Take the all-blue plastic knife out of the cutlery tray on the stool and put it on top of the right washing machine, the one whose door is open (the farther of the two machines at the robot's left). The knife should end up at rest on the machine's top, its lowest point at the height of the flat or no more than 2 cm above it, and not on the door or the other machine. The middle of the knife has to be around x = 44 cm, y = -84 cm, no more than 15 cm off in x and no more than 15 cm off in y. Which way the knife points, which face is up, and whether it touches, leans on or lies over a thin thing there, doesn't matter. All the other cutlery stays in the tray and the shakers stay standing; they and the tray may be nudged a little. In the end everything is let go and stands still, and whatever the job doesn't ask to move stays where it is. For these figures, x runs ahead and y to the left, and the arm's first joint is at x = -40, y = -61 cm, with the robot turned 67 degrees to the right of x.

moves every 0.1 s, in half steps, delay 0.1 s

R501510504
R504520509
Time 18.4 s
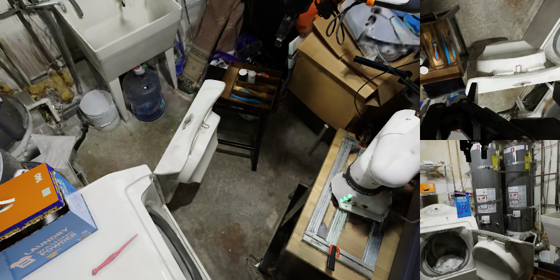C560 R557662436484599496452489413084e645598346

R507548522501502498492
R511574538503504497492
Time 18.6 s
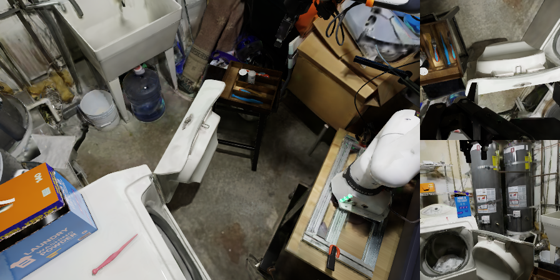C560 R557663436484599496452489413083e645598347

R518612556504508493484
R523638570507510489490
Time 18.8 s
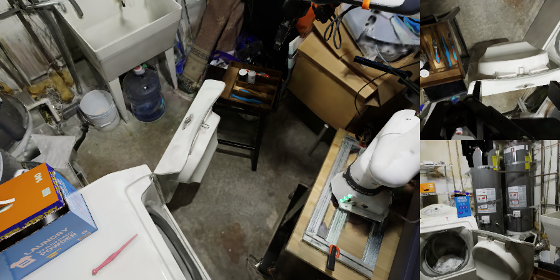C560 R558670439485599496450489414074e643598348

R529658580508512486482
R530668582510514484490
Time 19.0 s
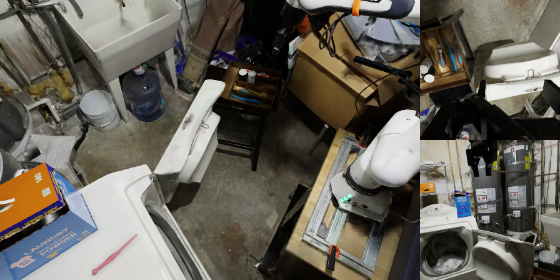C560 R560681444488599498447491416064e640598351

R532670585511516482482
R530670584511518482490
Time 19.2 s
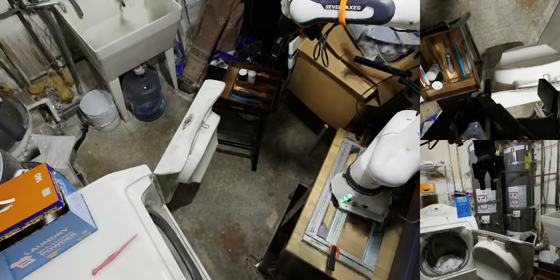C560 R562694449491600500444495418053e635598355

R530668584509520480482
R529668586509520480489
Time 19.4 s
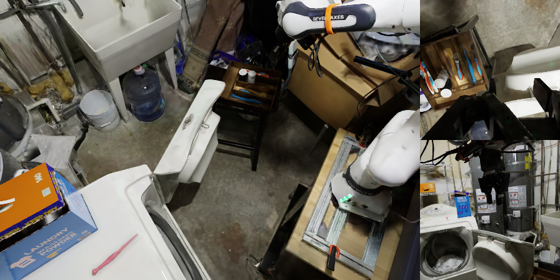C560 R564707455496600502440499420043e629599360

R527668588511520482481
R527668588511518482490
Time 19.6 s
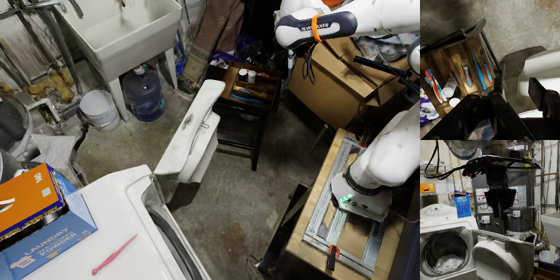C560 R566719460500600504436503423034e622601366

R524664583508514486484
R521658580507512487493
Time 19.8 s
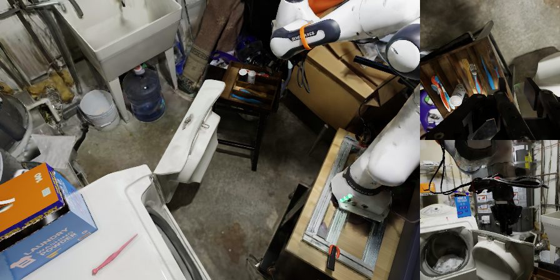C560 R568729463503600505434506425024e617604371

R513648576506508493495
R507644570503508497500
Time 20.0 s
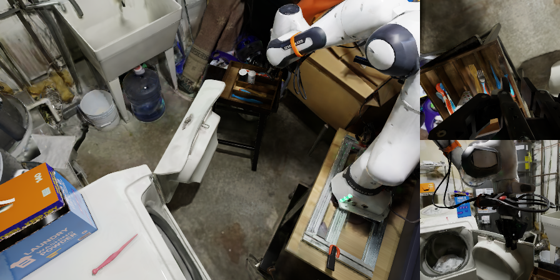C560 R571744469507599507433510427017e608609379

R500642562
R497642557
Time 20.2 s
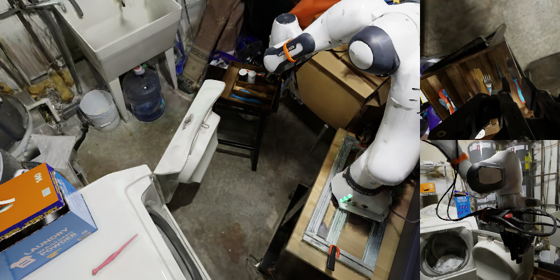C560 R572754472509599507431511428018e603615385

R495640550
R494636546
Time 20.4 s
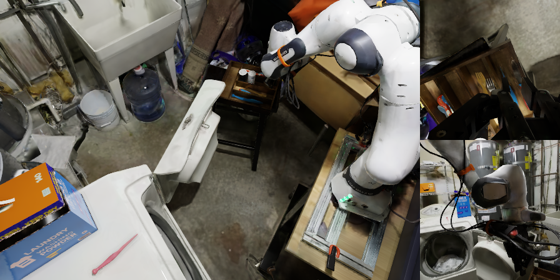C560 R573764475509599507431511429018e599621390

R492618539
R488600536
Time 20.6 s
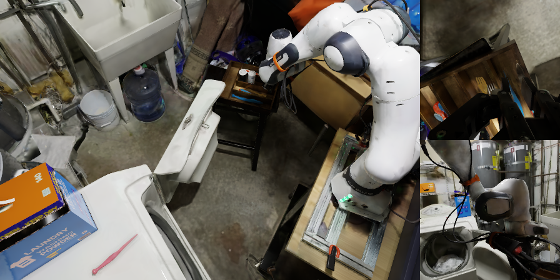C560 R574774476510599507431511429018e596627395

R488572532
R485548527
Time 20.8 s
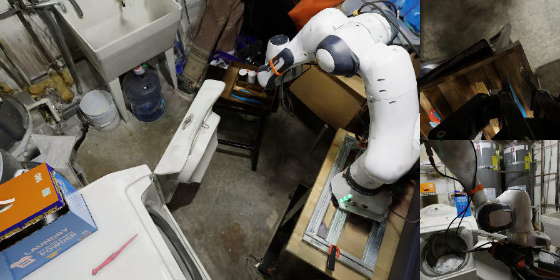C560 R574780478510599507431512429018e594631399

R486524521
R485510517
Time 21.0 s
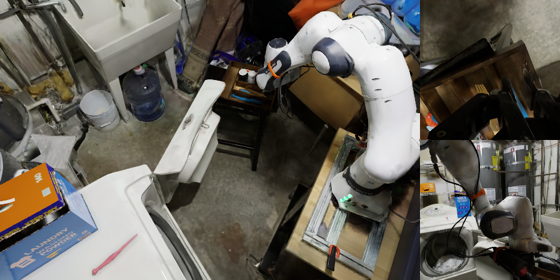C560 R574783479510599507431512429018e594634400

R486502515
R487500511
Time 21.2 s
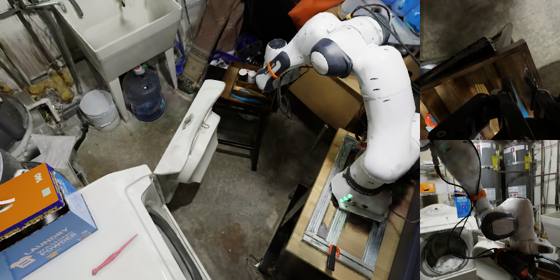C560 R574784479510599507431512429018e593634400

R489500510
R489502510
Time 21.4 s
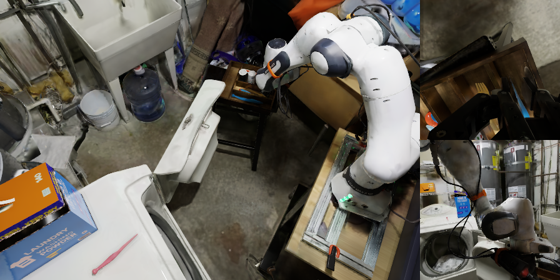C560 R574783479510599507431512429018e593634400

R492502508
R496502507
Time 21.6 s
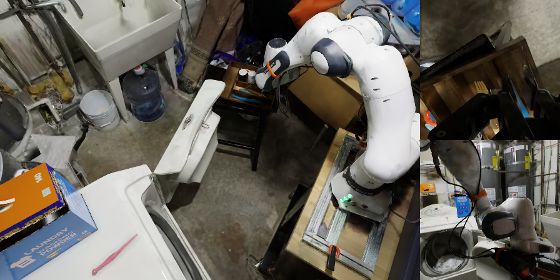C560 R573783480508599507431511428018e594635401

R499502504
hold
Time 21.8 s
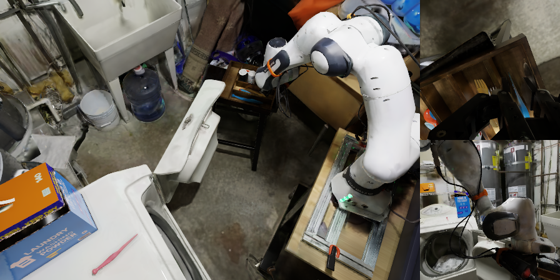C560 R573783480508599507431510428018e594635401

hold
hold
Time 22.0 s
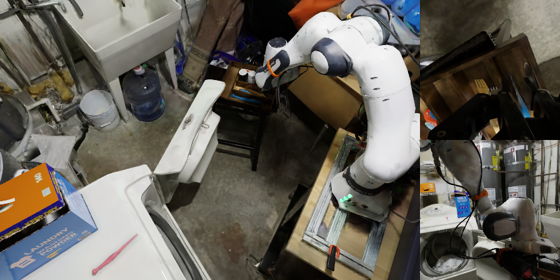C560 R573784481508599507431510428018e594635401

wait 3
R500508500
R500518500
R500544500
R499566502
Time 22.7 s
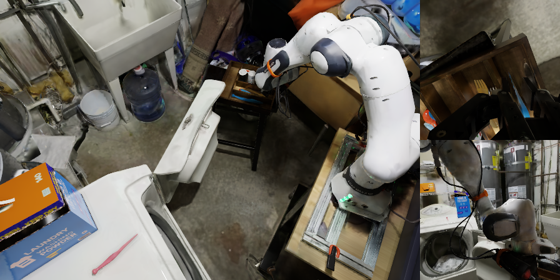C560 R573785480508599507431510428018e593636402

R501580504
R502586507
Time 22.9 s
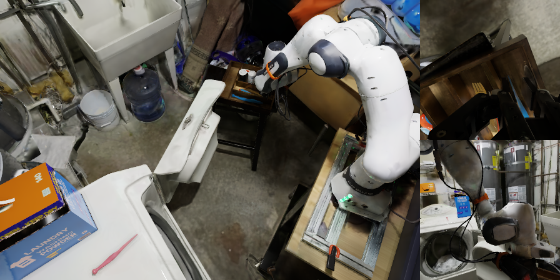C560 R573790480508599507431510428018e593639404

R501576511
R499564512
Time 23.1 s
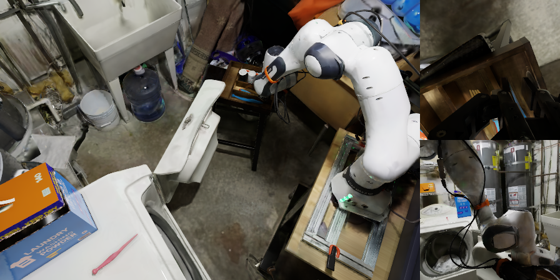C560 R573796480508599507431510428018e592644406

R496552514
R496546515
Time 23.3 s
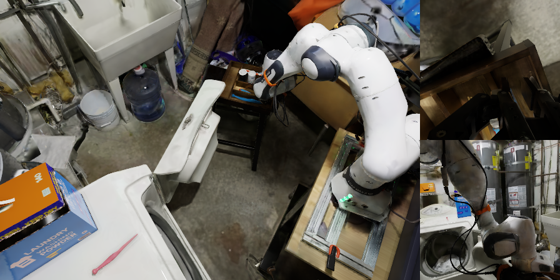C560 R573801480508599507431511429018e591647407

R490540516502496501500
R485536517
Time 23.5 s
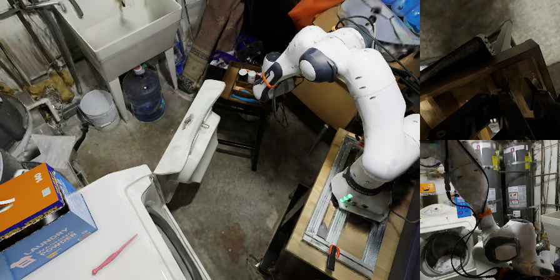C560 R573803481508599507431511428018e591649408

R475526518502486501500
R466516518502476501500
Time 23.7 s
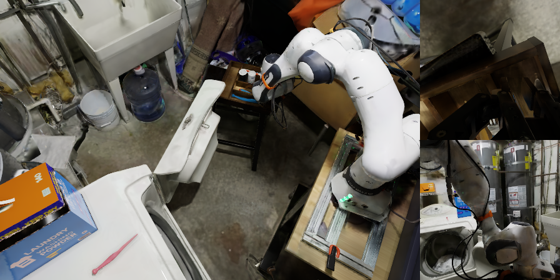C560 R572806482508599508432511427018e590652409

R460508518500456500500
R458502518500440500500
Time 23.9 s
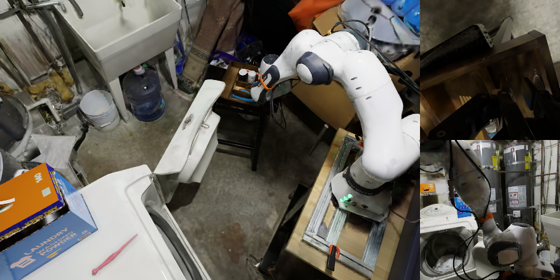C560 R569807482507599508436511424018e590654409

R466502518501442498500
R475502516501452498500
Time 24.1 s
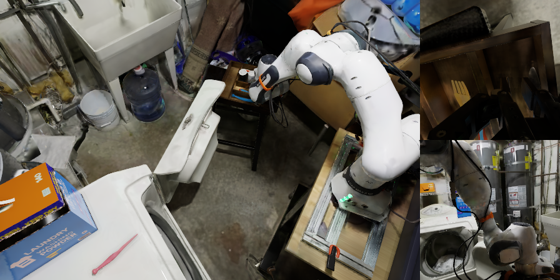C560 R565807483505600509451510413018e590654410

R488502513501470498481
R496504509501482498482
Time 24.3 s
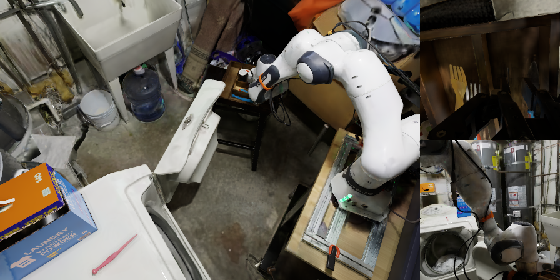C560 R563807484504600509459510410015e591655411

R500504506501490498485
R501502502501492496495
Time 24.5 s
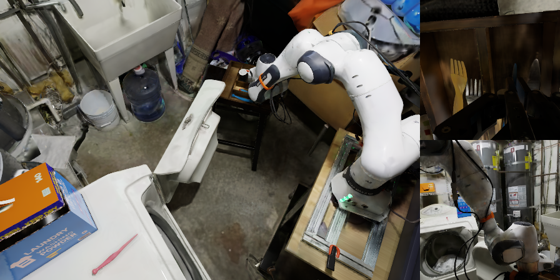C560 R563807485503600509460510409002e591655411

R501502502501494496500
R501502502501494496500
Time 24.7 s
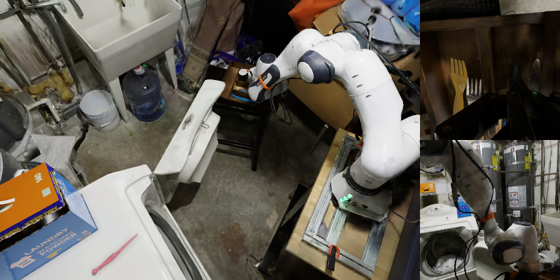C560 R563807485503600509461510408002e592655411

hold
hold
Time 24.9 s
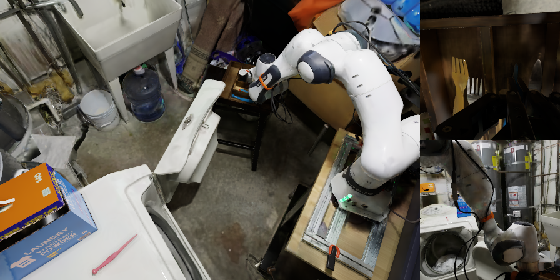C560 R563806485504599510463511408002e592655411

hold
R501504498
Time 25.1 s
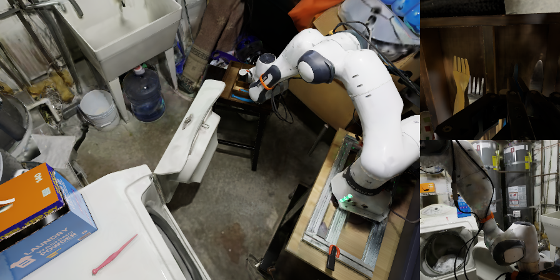C560 R563806485504599510464511407002e592655411

R499504496
R499504496
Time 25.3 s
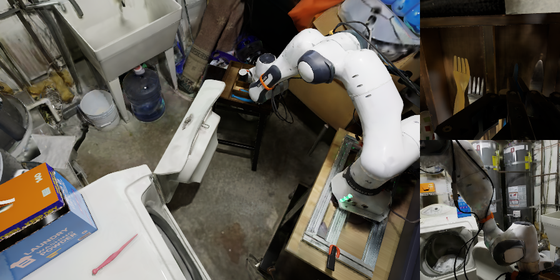C560 R563806485504599510464511407002e592655411

R499504496
R501504498
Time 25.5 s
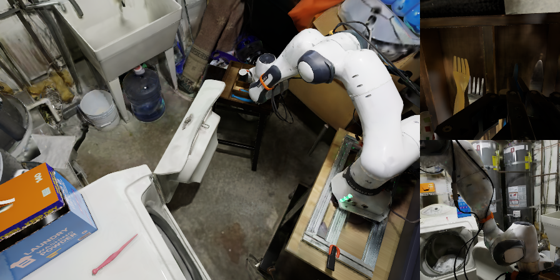C560 R563807485504599510464511408002e592655411

R501504498
R501492498
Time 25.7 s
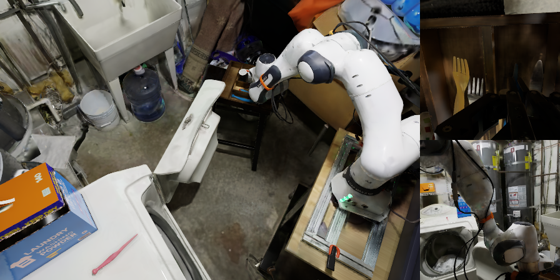C560 R563807485504599510463511408002e592655411

R501482498
R501454498498498501498
R501424498495498503498
R503386497491496504498
R506352493488494505498
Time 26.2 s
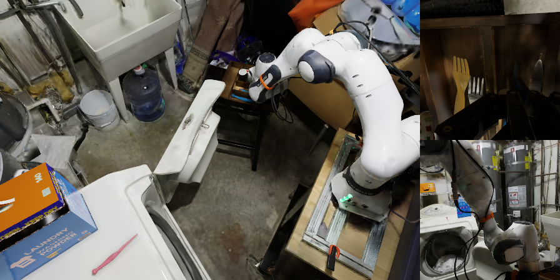C560 R563804486504599509463510408002e593653411

R513334489486490507498
R520330480486490507498
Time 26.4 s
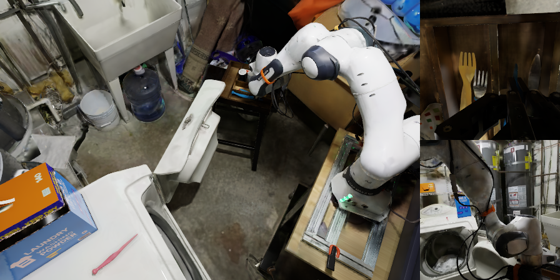C560 R563795487503600507463507407002e595647410

R524350473488490507498
R527374468488490505498
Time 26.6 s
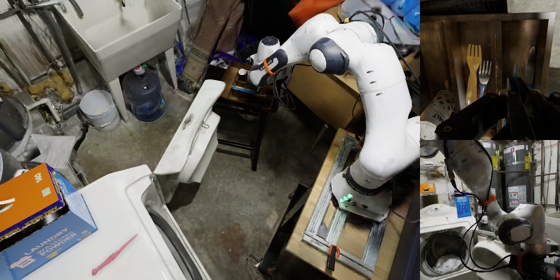C560 R563784488502600504464505407002e599641409

R526408465491492504498
R521432466493494502498
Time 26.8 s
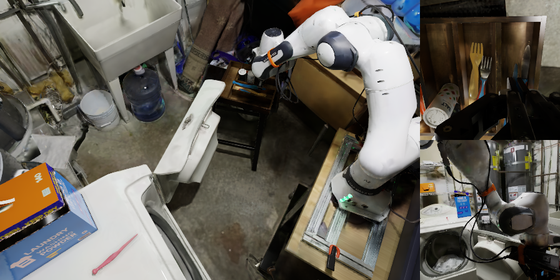C560 R564779488501600503465503406002e601637407

R516454469495494503498
R514466471495494503498
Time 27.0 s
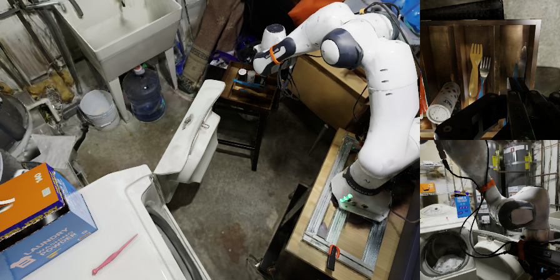C560 R564776487501600502465502406002e602634406

R513472474495494503498
R514472477498494501498
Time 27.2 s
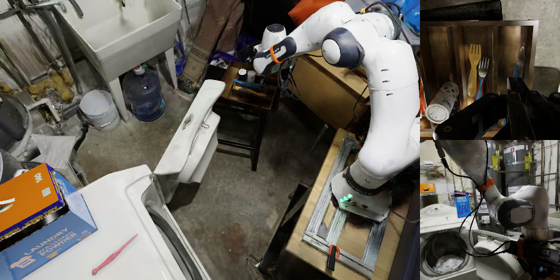C560 R565776486501600501466502406002e602634406

R514472479
R511470480
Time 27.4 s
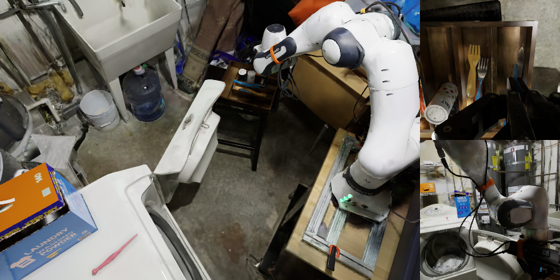C560 R565776486501600501466502406002e602634406

R511472482
R507476487
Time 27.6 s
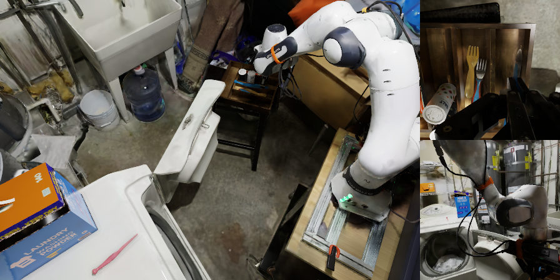C560 R565774485501600501467501405002e603632405

R504484491
R499494496
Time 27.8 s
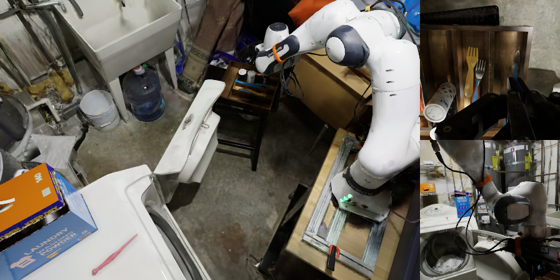C560 R566772484501600501468501405002e604630404

R496502499
R496508501
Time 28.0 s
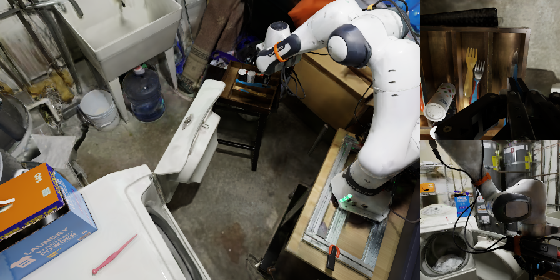C560 R567771484501600501469501405002e604629403

R495508503
R497508505
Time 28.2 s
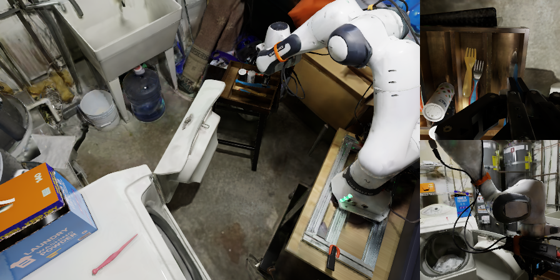C560 R567771483501600501468501405002e604629403

R497506505
R496506507
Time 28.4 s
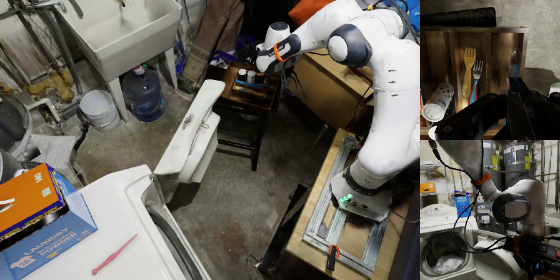C560 R566771483501600500468501405002e604629403

R496506507
R496506507
R496506507
R496504507
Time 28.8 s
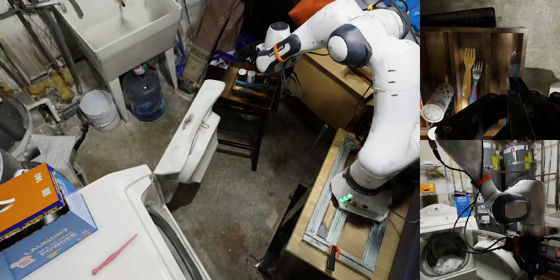C560 R567772483501600500468500405002e604629403

R496502507
R498502506
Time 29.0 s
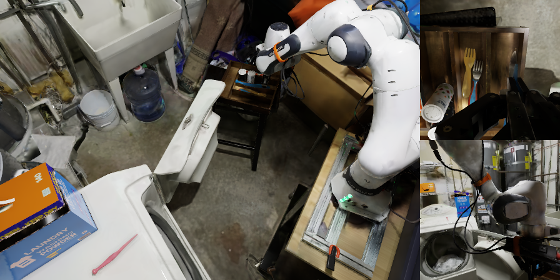C560 R566772483501600500468501405002e604630403

R499500504
hold
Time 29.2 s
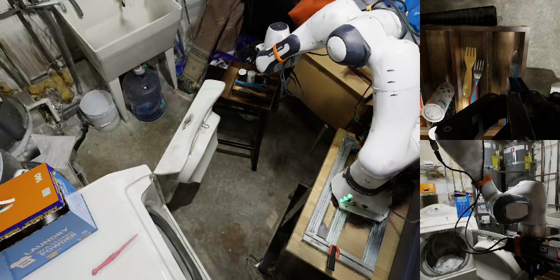C560 R566772484500600501468501405002e604630404

hold
hold
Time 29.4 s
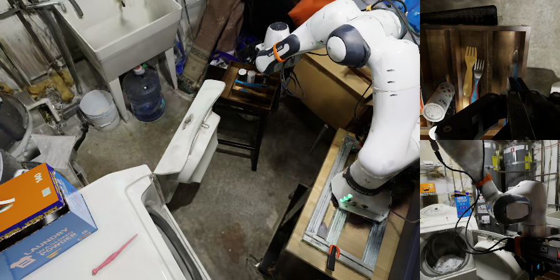C560 R566772484500600501468501405002e604630404

hold
R499488498
R498478493
R495446486
R492416477498498499498
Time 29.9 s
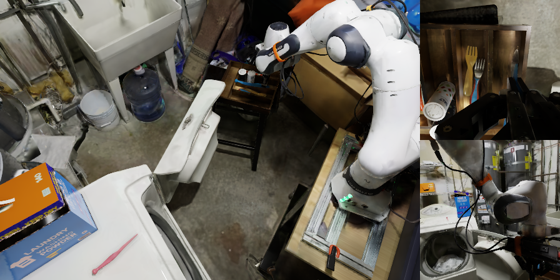C560 R566771484500600501468501405002e604629403

R487368463498494499498
R486332451498492499498
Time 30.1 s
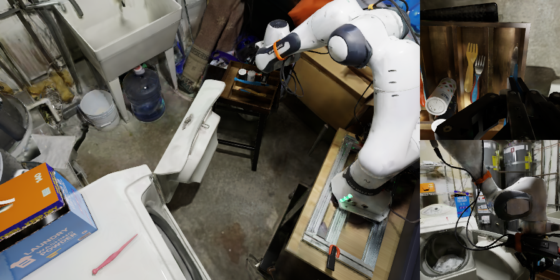C560 R564767484500600501469501405002e604628402

R480314427498490499498
R478312403499488498498
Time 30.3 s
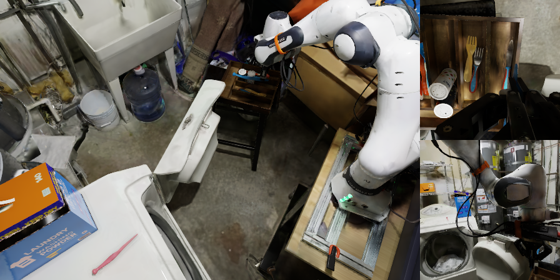C560 R562756484499600501470501405002e606623397

R467338374499488498498
R460366353499486496498
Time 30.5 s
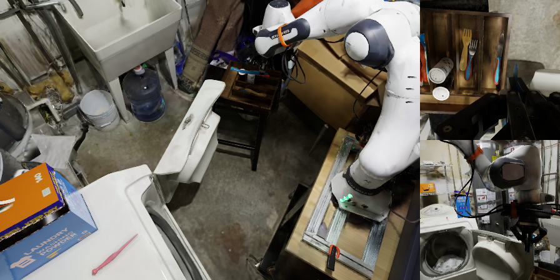C560 R558743479498600500473500404002e608616390

R449412330501488496498
R445444316502488494498
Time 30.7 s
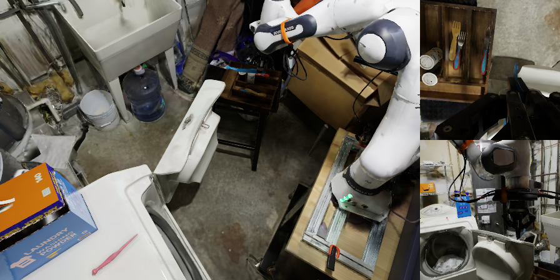C560 R551731467497600499479499402002e611609381

R442472309502488494498
R442486309504488493498
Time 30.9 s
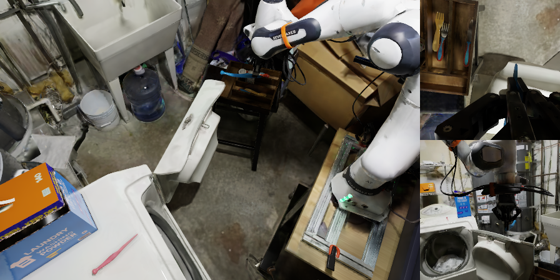C560 R545729457497600498482498402002e612607376

R444492318506488493498
R443492324508488494498
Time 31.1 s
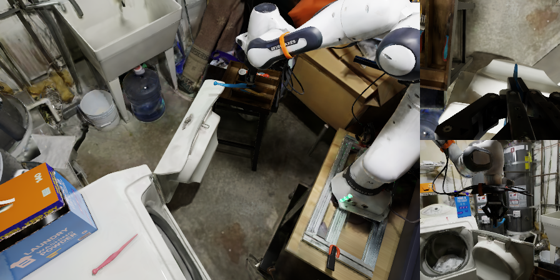C560 R537728439498600496487496401002e612604370

R441492330509486496498
R438492335509486498498
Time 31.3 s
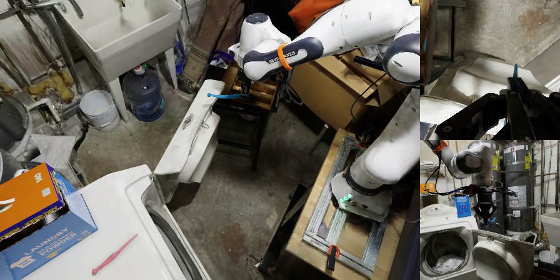C560 R530728426499600496491496400002e612603366

R437492337509486498498
R434492340511486499498
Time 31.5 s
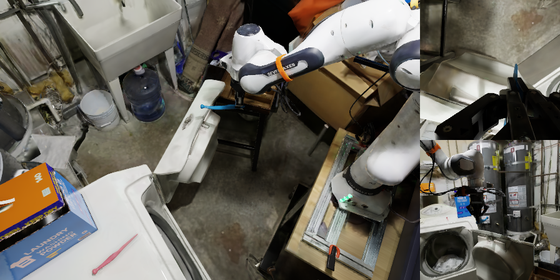C560 R525728416499600496495496400002e612603363

R434494342511486499498
R431494344511486499498
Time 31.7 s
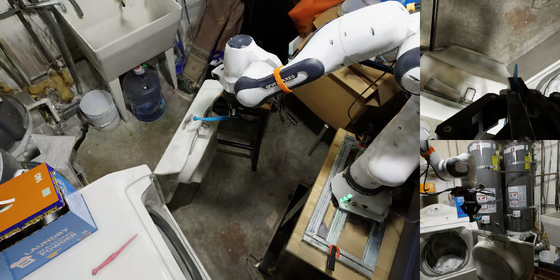C560 R518728403500600496500496400002e611602360

R429496345510486501498
R423496350510486501498
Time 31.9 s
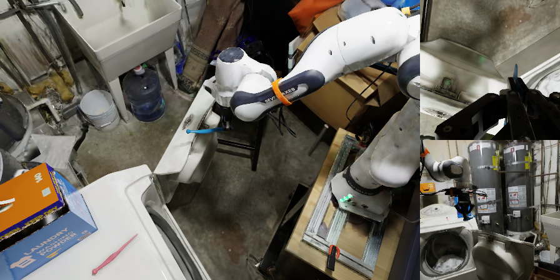C560 R512728389500600496504496400002e610602358

R417496352508486500498
R410500354508486500498
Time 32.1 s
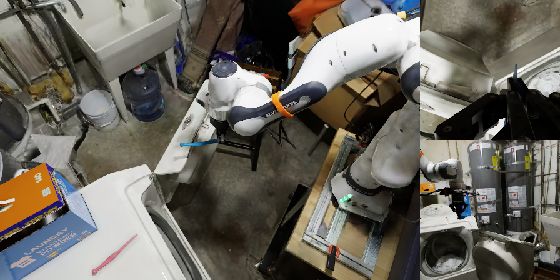C560 R507727376500600497509497400002e608603355

R406504353507486498498
R404506353507488498498
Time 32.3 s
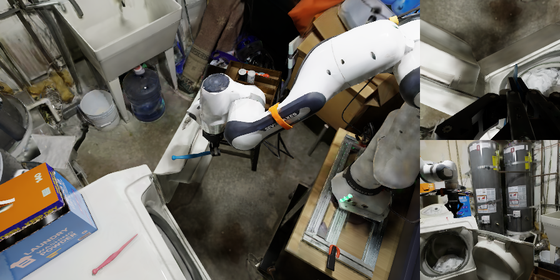C560 R500726364499600497514497401002e605604354

R404508353507488496498
R402506352507488496498
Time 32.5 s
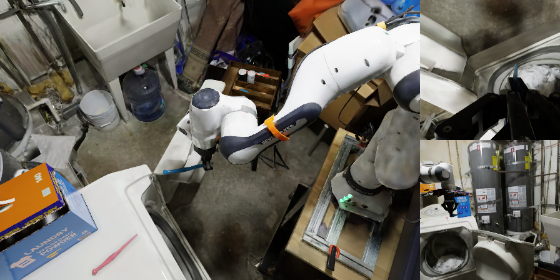C560 R492726348499600497520497402002e599606353

R400506352507490496498
R396506351507490498498
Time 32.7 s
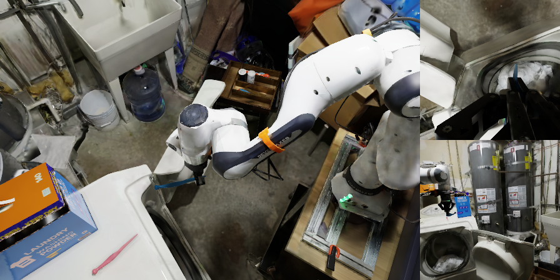C560 R485726335499600497524497403002e593609351

R394508350507492498498
R392508350507492498498
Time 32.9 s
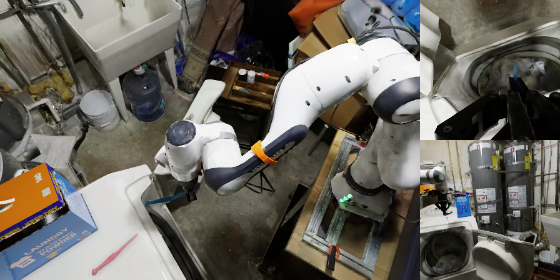C560 R479726323499600497527497404002e587613349

R392508352507494498498
R388508351507494498498
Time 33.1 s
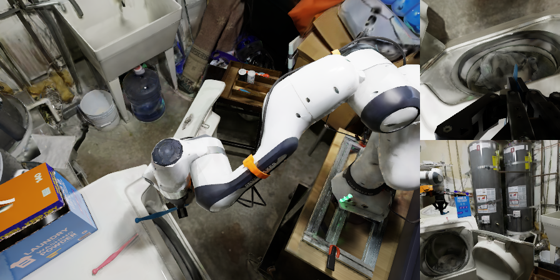C560 R472726310500600496531497405002e580619346

R391512362509496498498
R395518371508498500498
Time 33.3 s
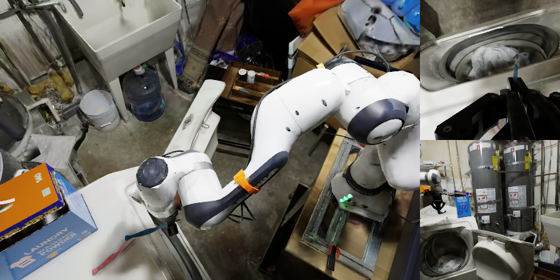C560 R466726298501600496533496406002e574625342

R407544395508500500498
R416566416510502501498
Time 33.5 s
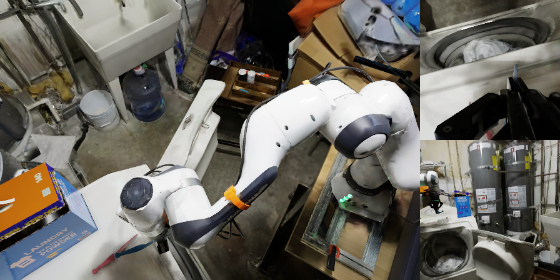C560 R462726290501600496535496406002e569631338

R430590444510504503498
R439606463510504503498
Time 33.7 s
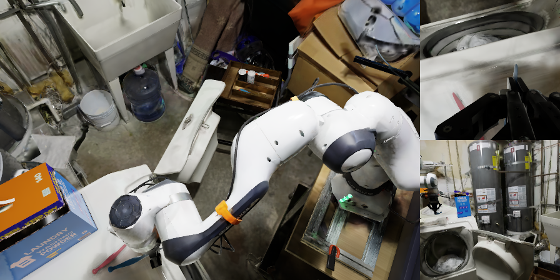C560 R458731283502600495536495407002e565639333

R452596479510506503498
R460582487512506503498
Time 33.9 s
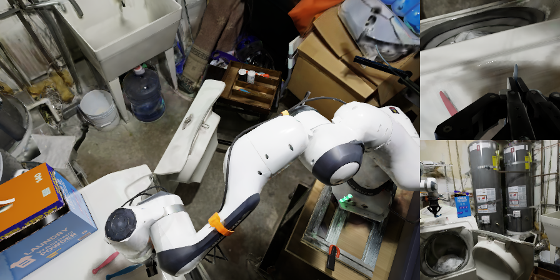C560 R454741278503600495536495407002e561649330

R468558498511504505498
R475540502511504505498
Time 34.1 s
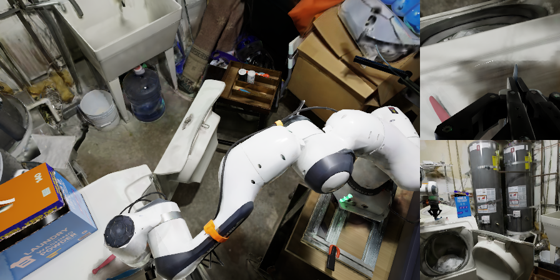C560 R453747277503600495536494407002e559655328

R480526507511504505498
R482520512511504505498
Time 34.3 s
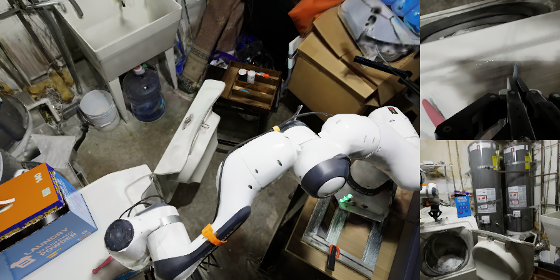C560 R452749276503600495536494407002e558658327

R486512513511504505498
R488510513513504505498
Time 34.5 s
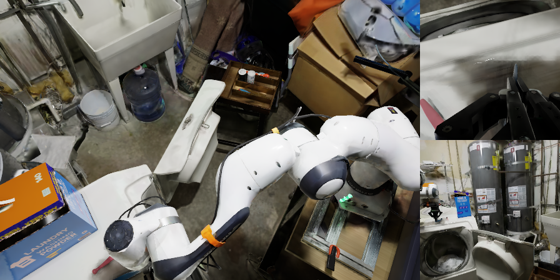C560 R452750276503600495536494407002e558659327

R490508514513504505524
R492508514513502505524
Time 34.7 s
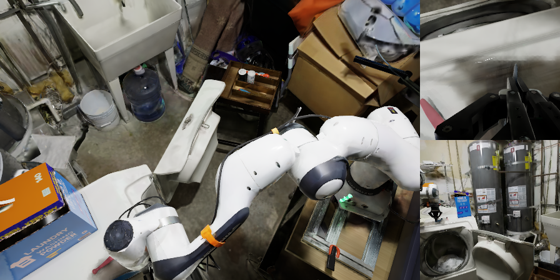C560 R451750276502600495536494407003e558659327

R492508514511504505521
R490506514511504505512
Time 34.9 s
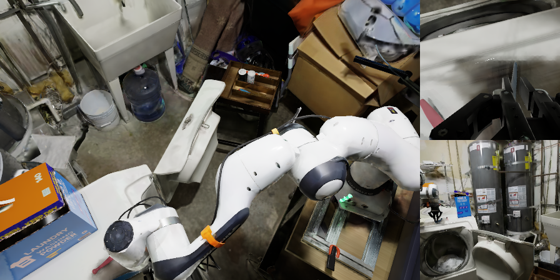C560 R451750276502600496536495407023e558659327

R491504510509504504500
R493502504505502503500
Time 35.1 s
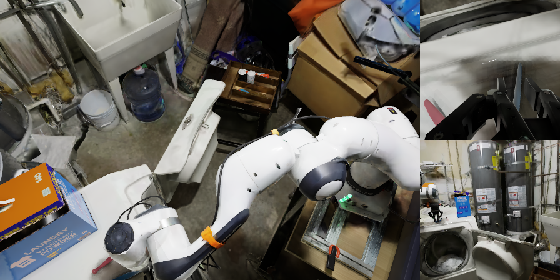C560 R451751278501600499535498406025e558660326

hold
hold
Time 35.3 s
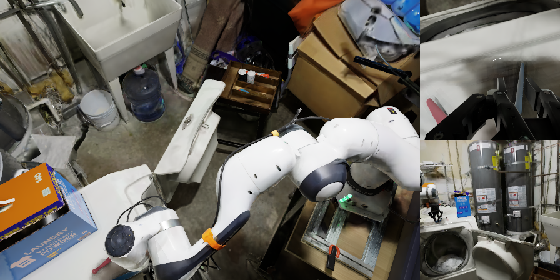C560 R451751277500600500535500406025e558660326

hold
hold
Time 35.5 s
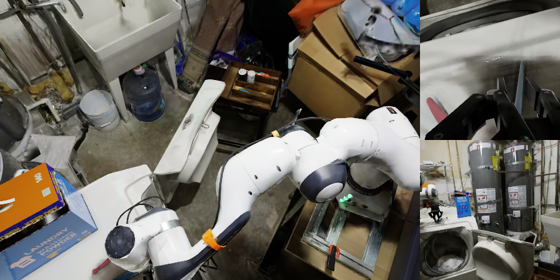C560 R450751278500600500534500406025e558660326

hold
hold
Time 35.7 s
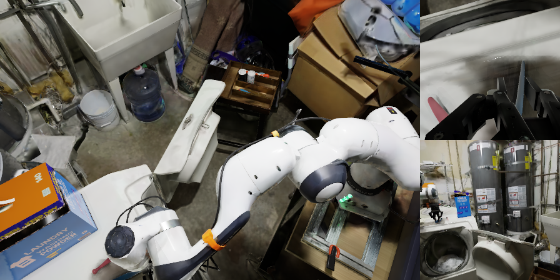C560 R450751278500600500534500406025e558660326

R502484499500500500511
R502468499500500500511
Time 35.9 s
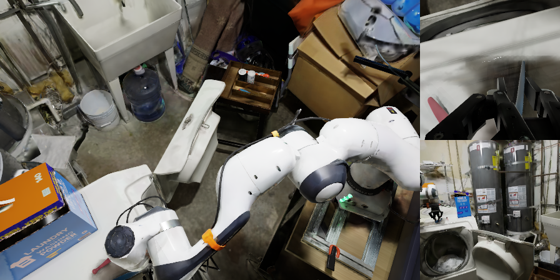C560 R450751278500600500534500406028e558660326

R510428503500500500536
R519392505501500498528
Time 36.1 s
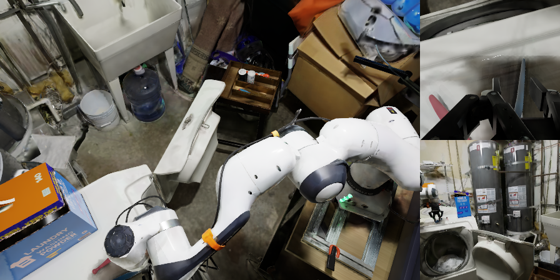C560 R449750278499600500534500406037e558660326

R537372510501500496540
R552368514500500494532
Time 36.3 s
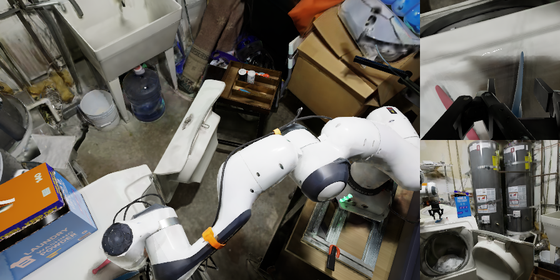C560 R448741278497600500534501406056e559656326

R559398511500500494528
R563430510498500491519
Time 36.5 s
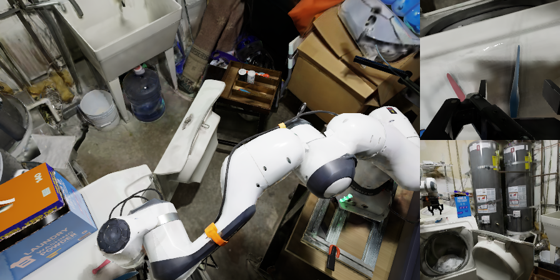C560 R449732279496600501534503406074e561651326

R558464507496500491510
R552486505496500491500
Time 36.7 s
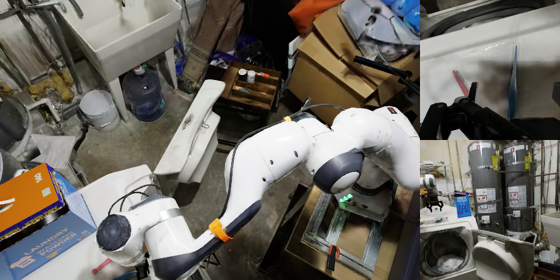C560 R451728279496600502534503406084e562647327

R545496503496500491500
R539496500496500491500
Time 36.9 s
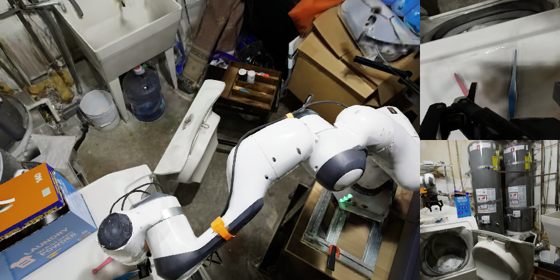C560 R452728280497600502534503406084e563645328

R534494496494500492500
R532492496494500492500
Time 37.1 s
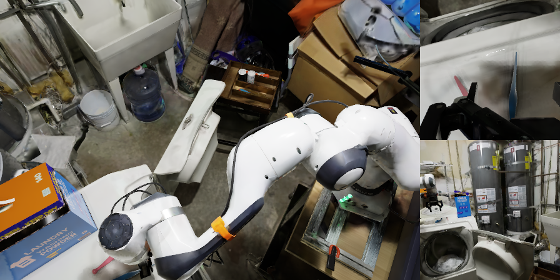C560 R452728280498600502534503406084e563645328

R530494497495500495500
R527502501497498495500
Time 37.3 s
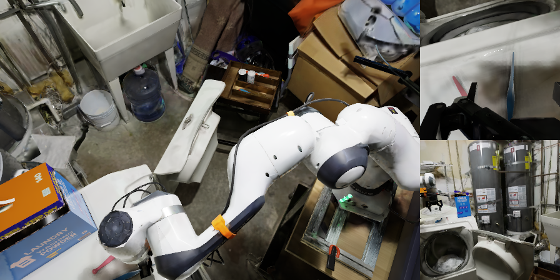C560 R453726280498600501534501406084e563644329

R523512500
R515516498
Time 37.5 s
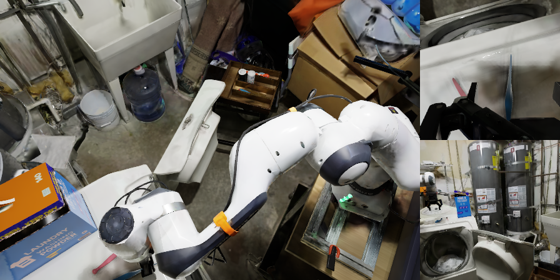C560 R455725280500600500534500406084e564641330

R505516497
R497510497
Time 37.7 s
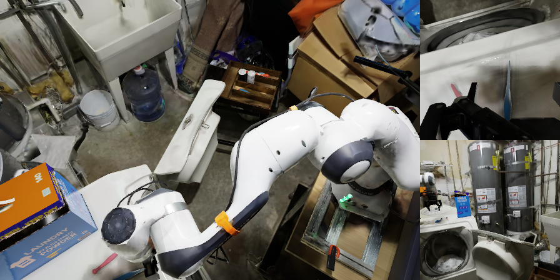C560 R457726280501600500534500406084e565641330

R492504498
R492498500
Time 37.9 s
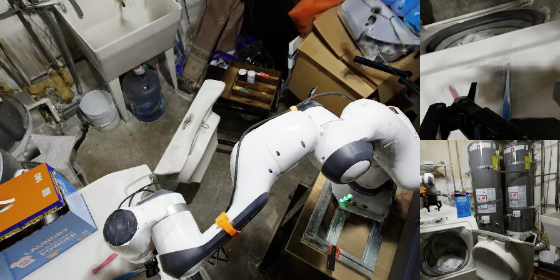C560 R457727280501600500534500406084e565641330

R492496500
R494498500
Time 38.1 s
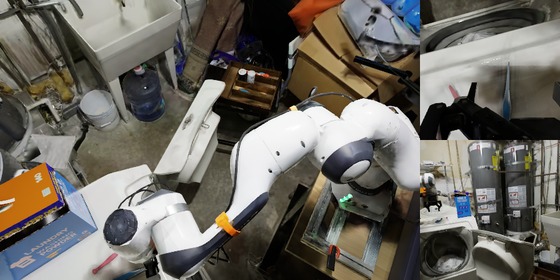C560 R457727280500600500534500406084e565641330

R494498498
R496498499
R496498499
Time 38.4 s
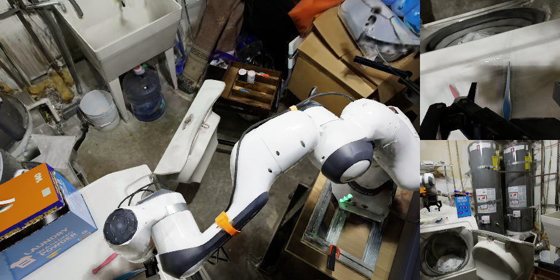C560 R457727280500600500534500406084e565641330

R496498499
R496498499
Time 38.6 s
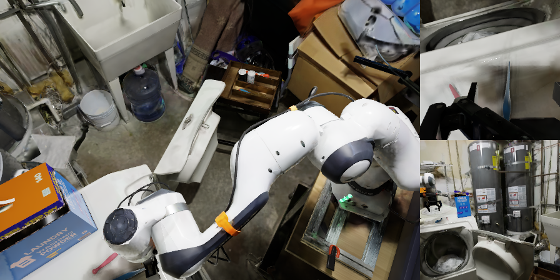C560 R456727280500600500535500406084e565641330

hold
hold
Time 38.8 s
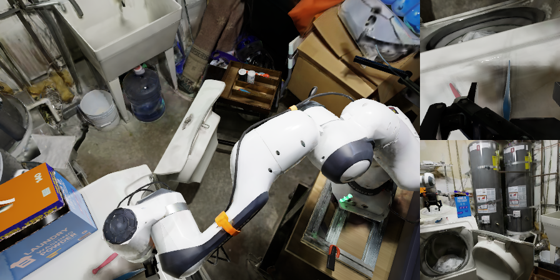C560 R456727280500600499535500406084e565641330

hold
R500504500
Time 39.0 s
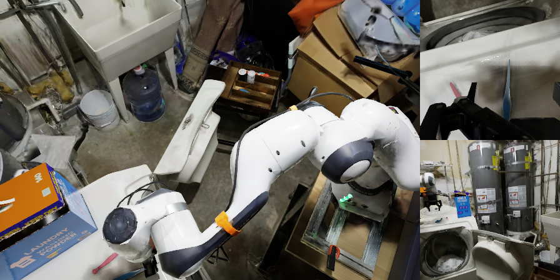C560 R456727280500600499535500406084e565641330

R500504500
R500504500
R500504500
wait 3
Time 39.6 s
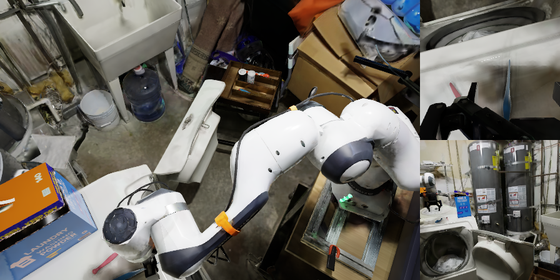C560 R456727280500600499535500406084e565641330

hold
hold
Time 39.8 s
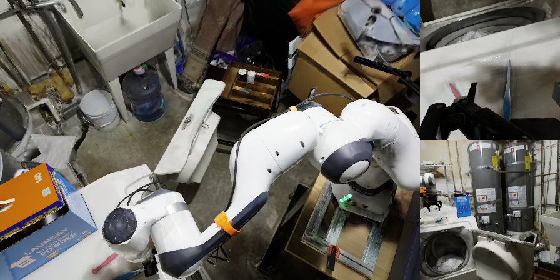C560 R456727280500600499535499406084e564641330

hold
hold
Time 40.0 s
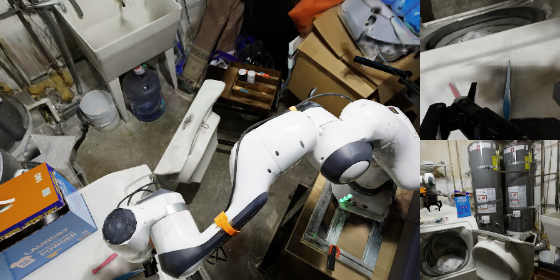C560 R456727280500600499535499406084e564641330

hold
hold
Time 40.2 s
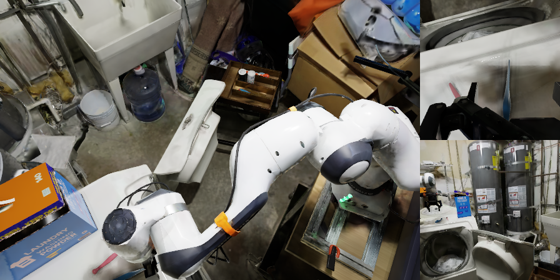C560 R456727280500600499535499406084e564641330

done
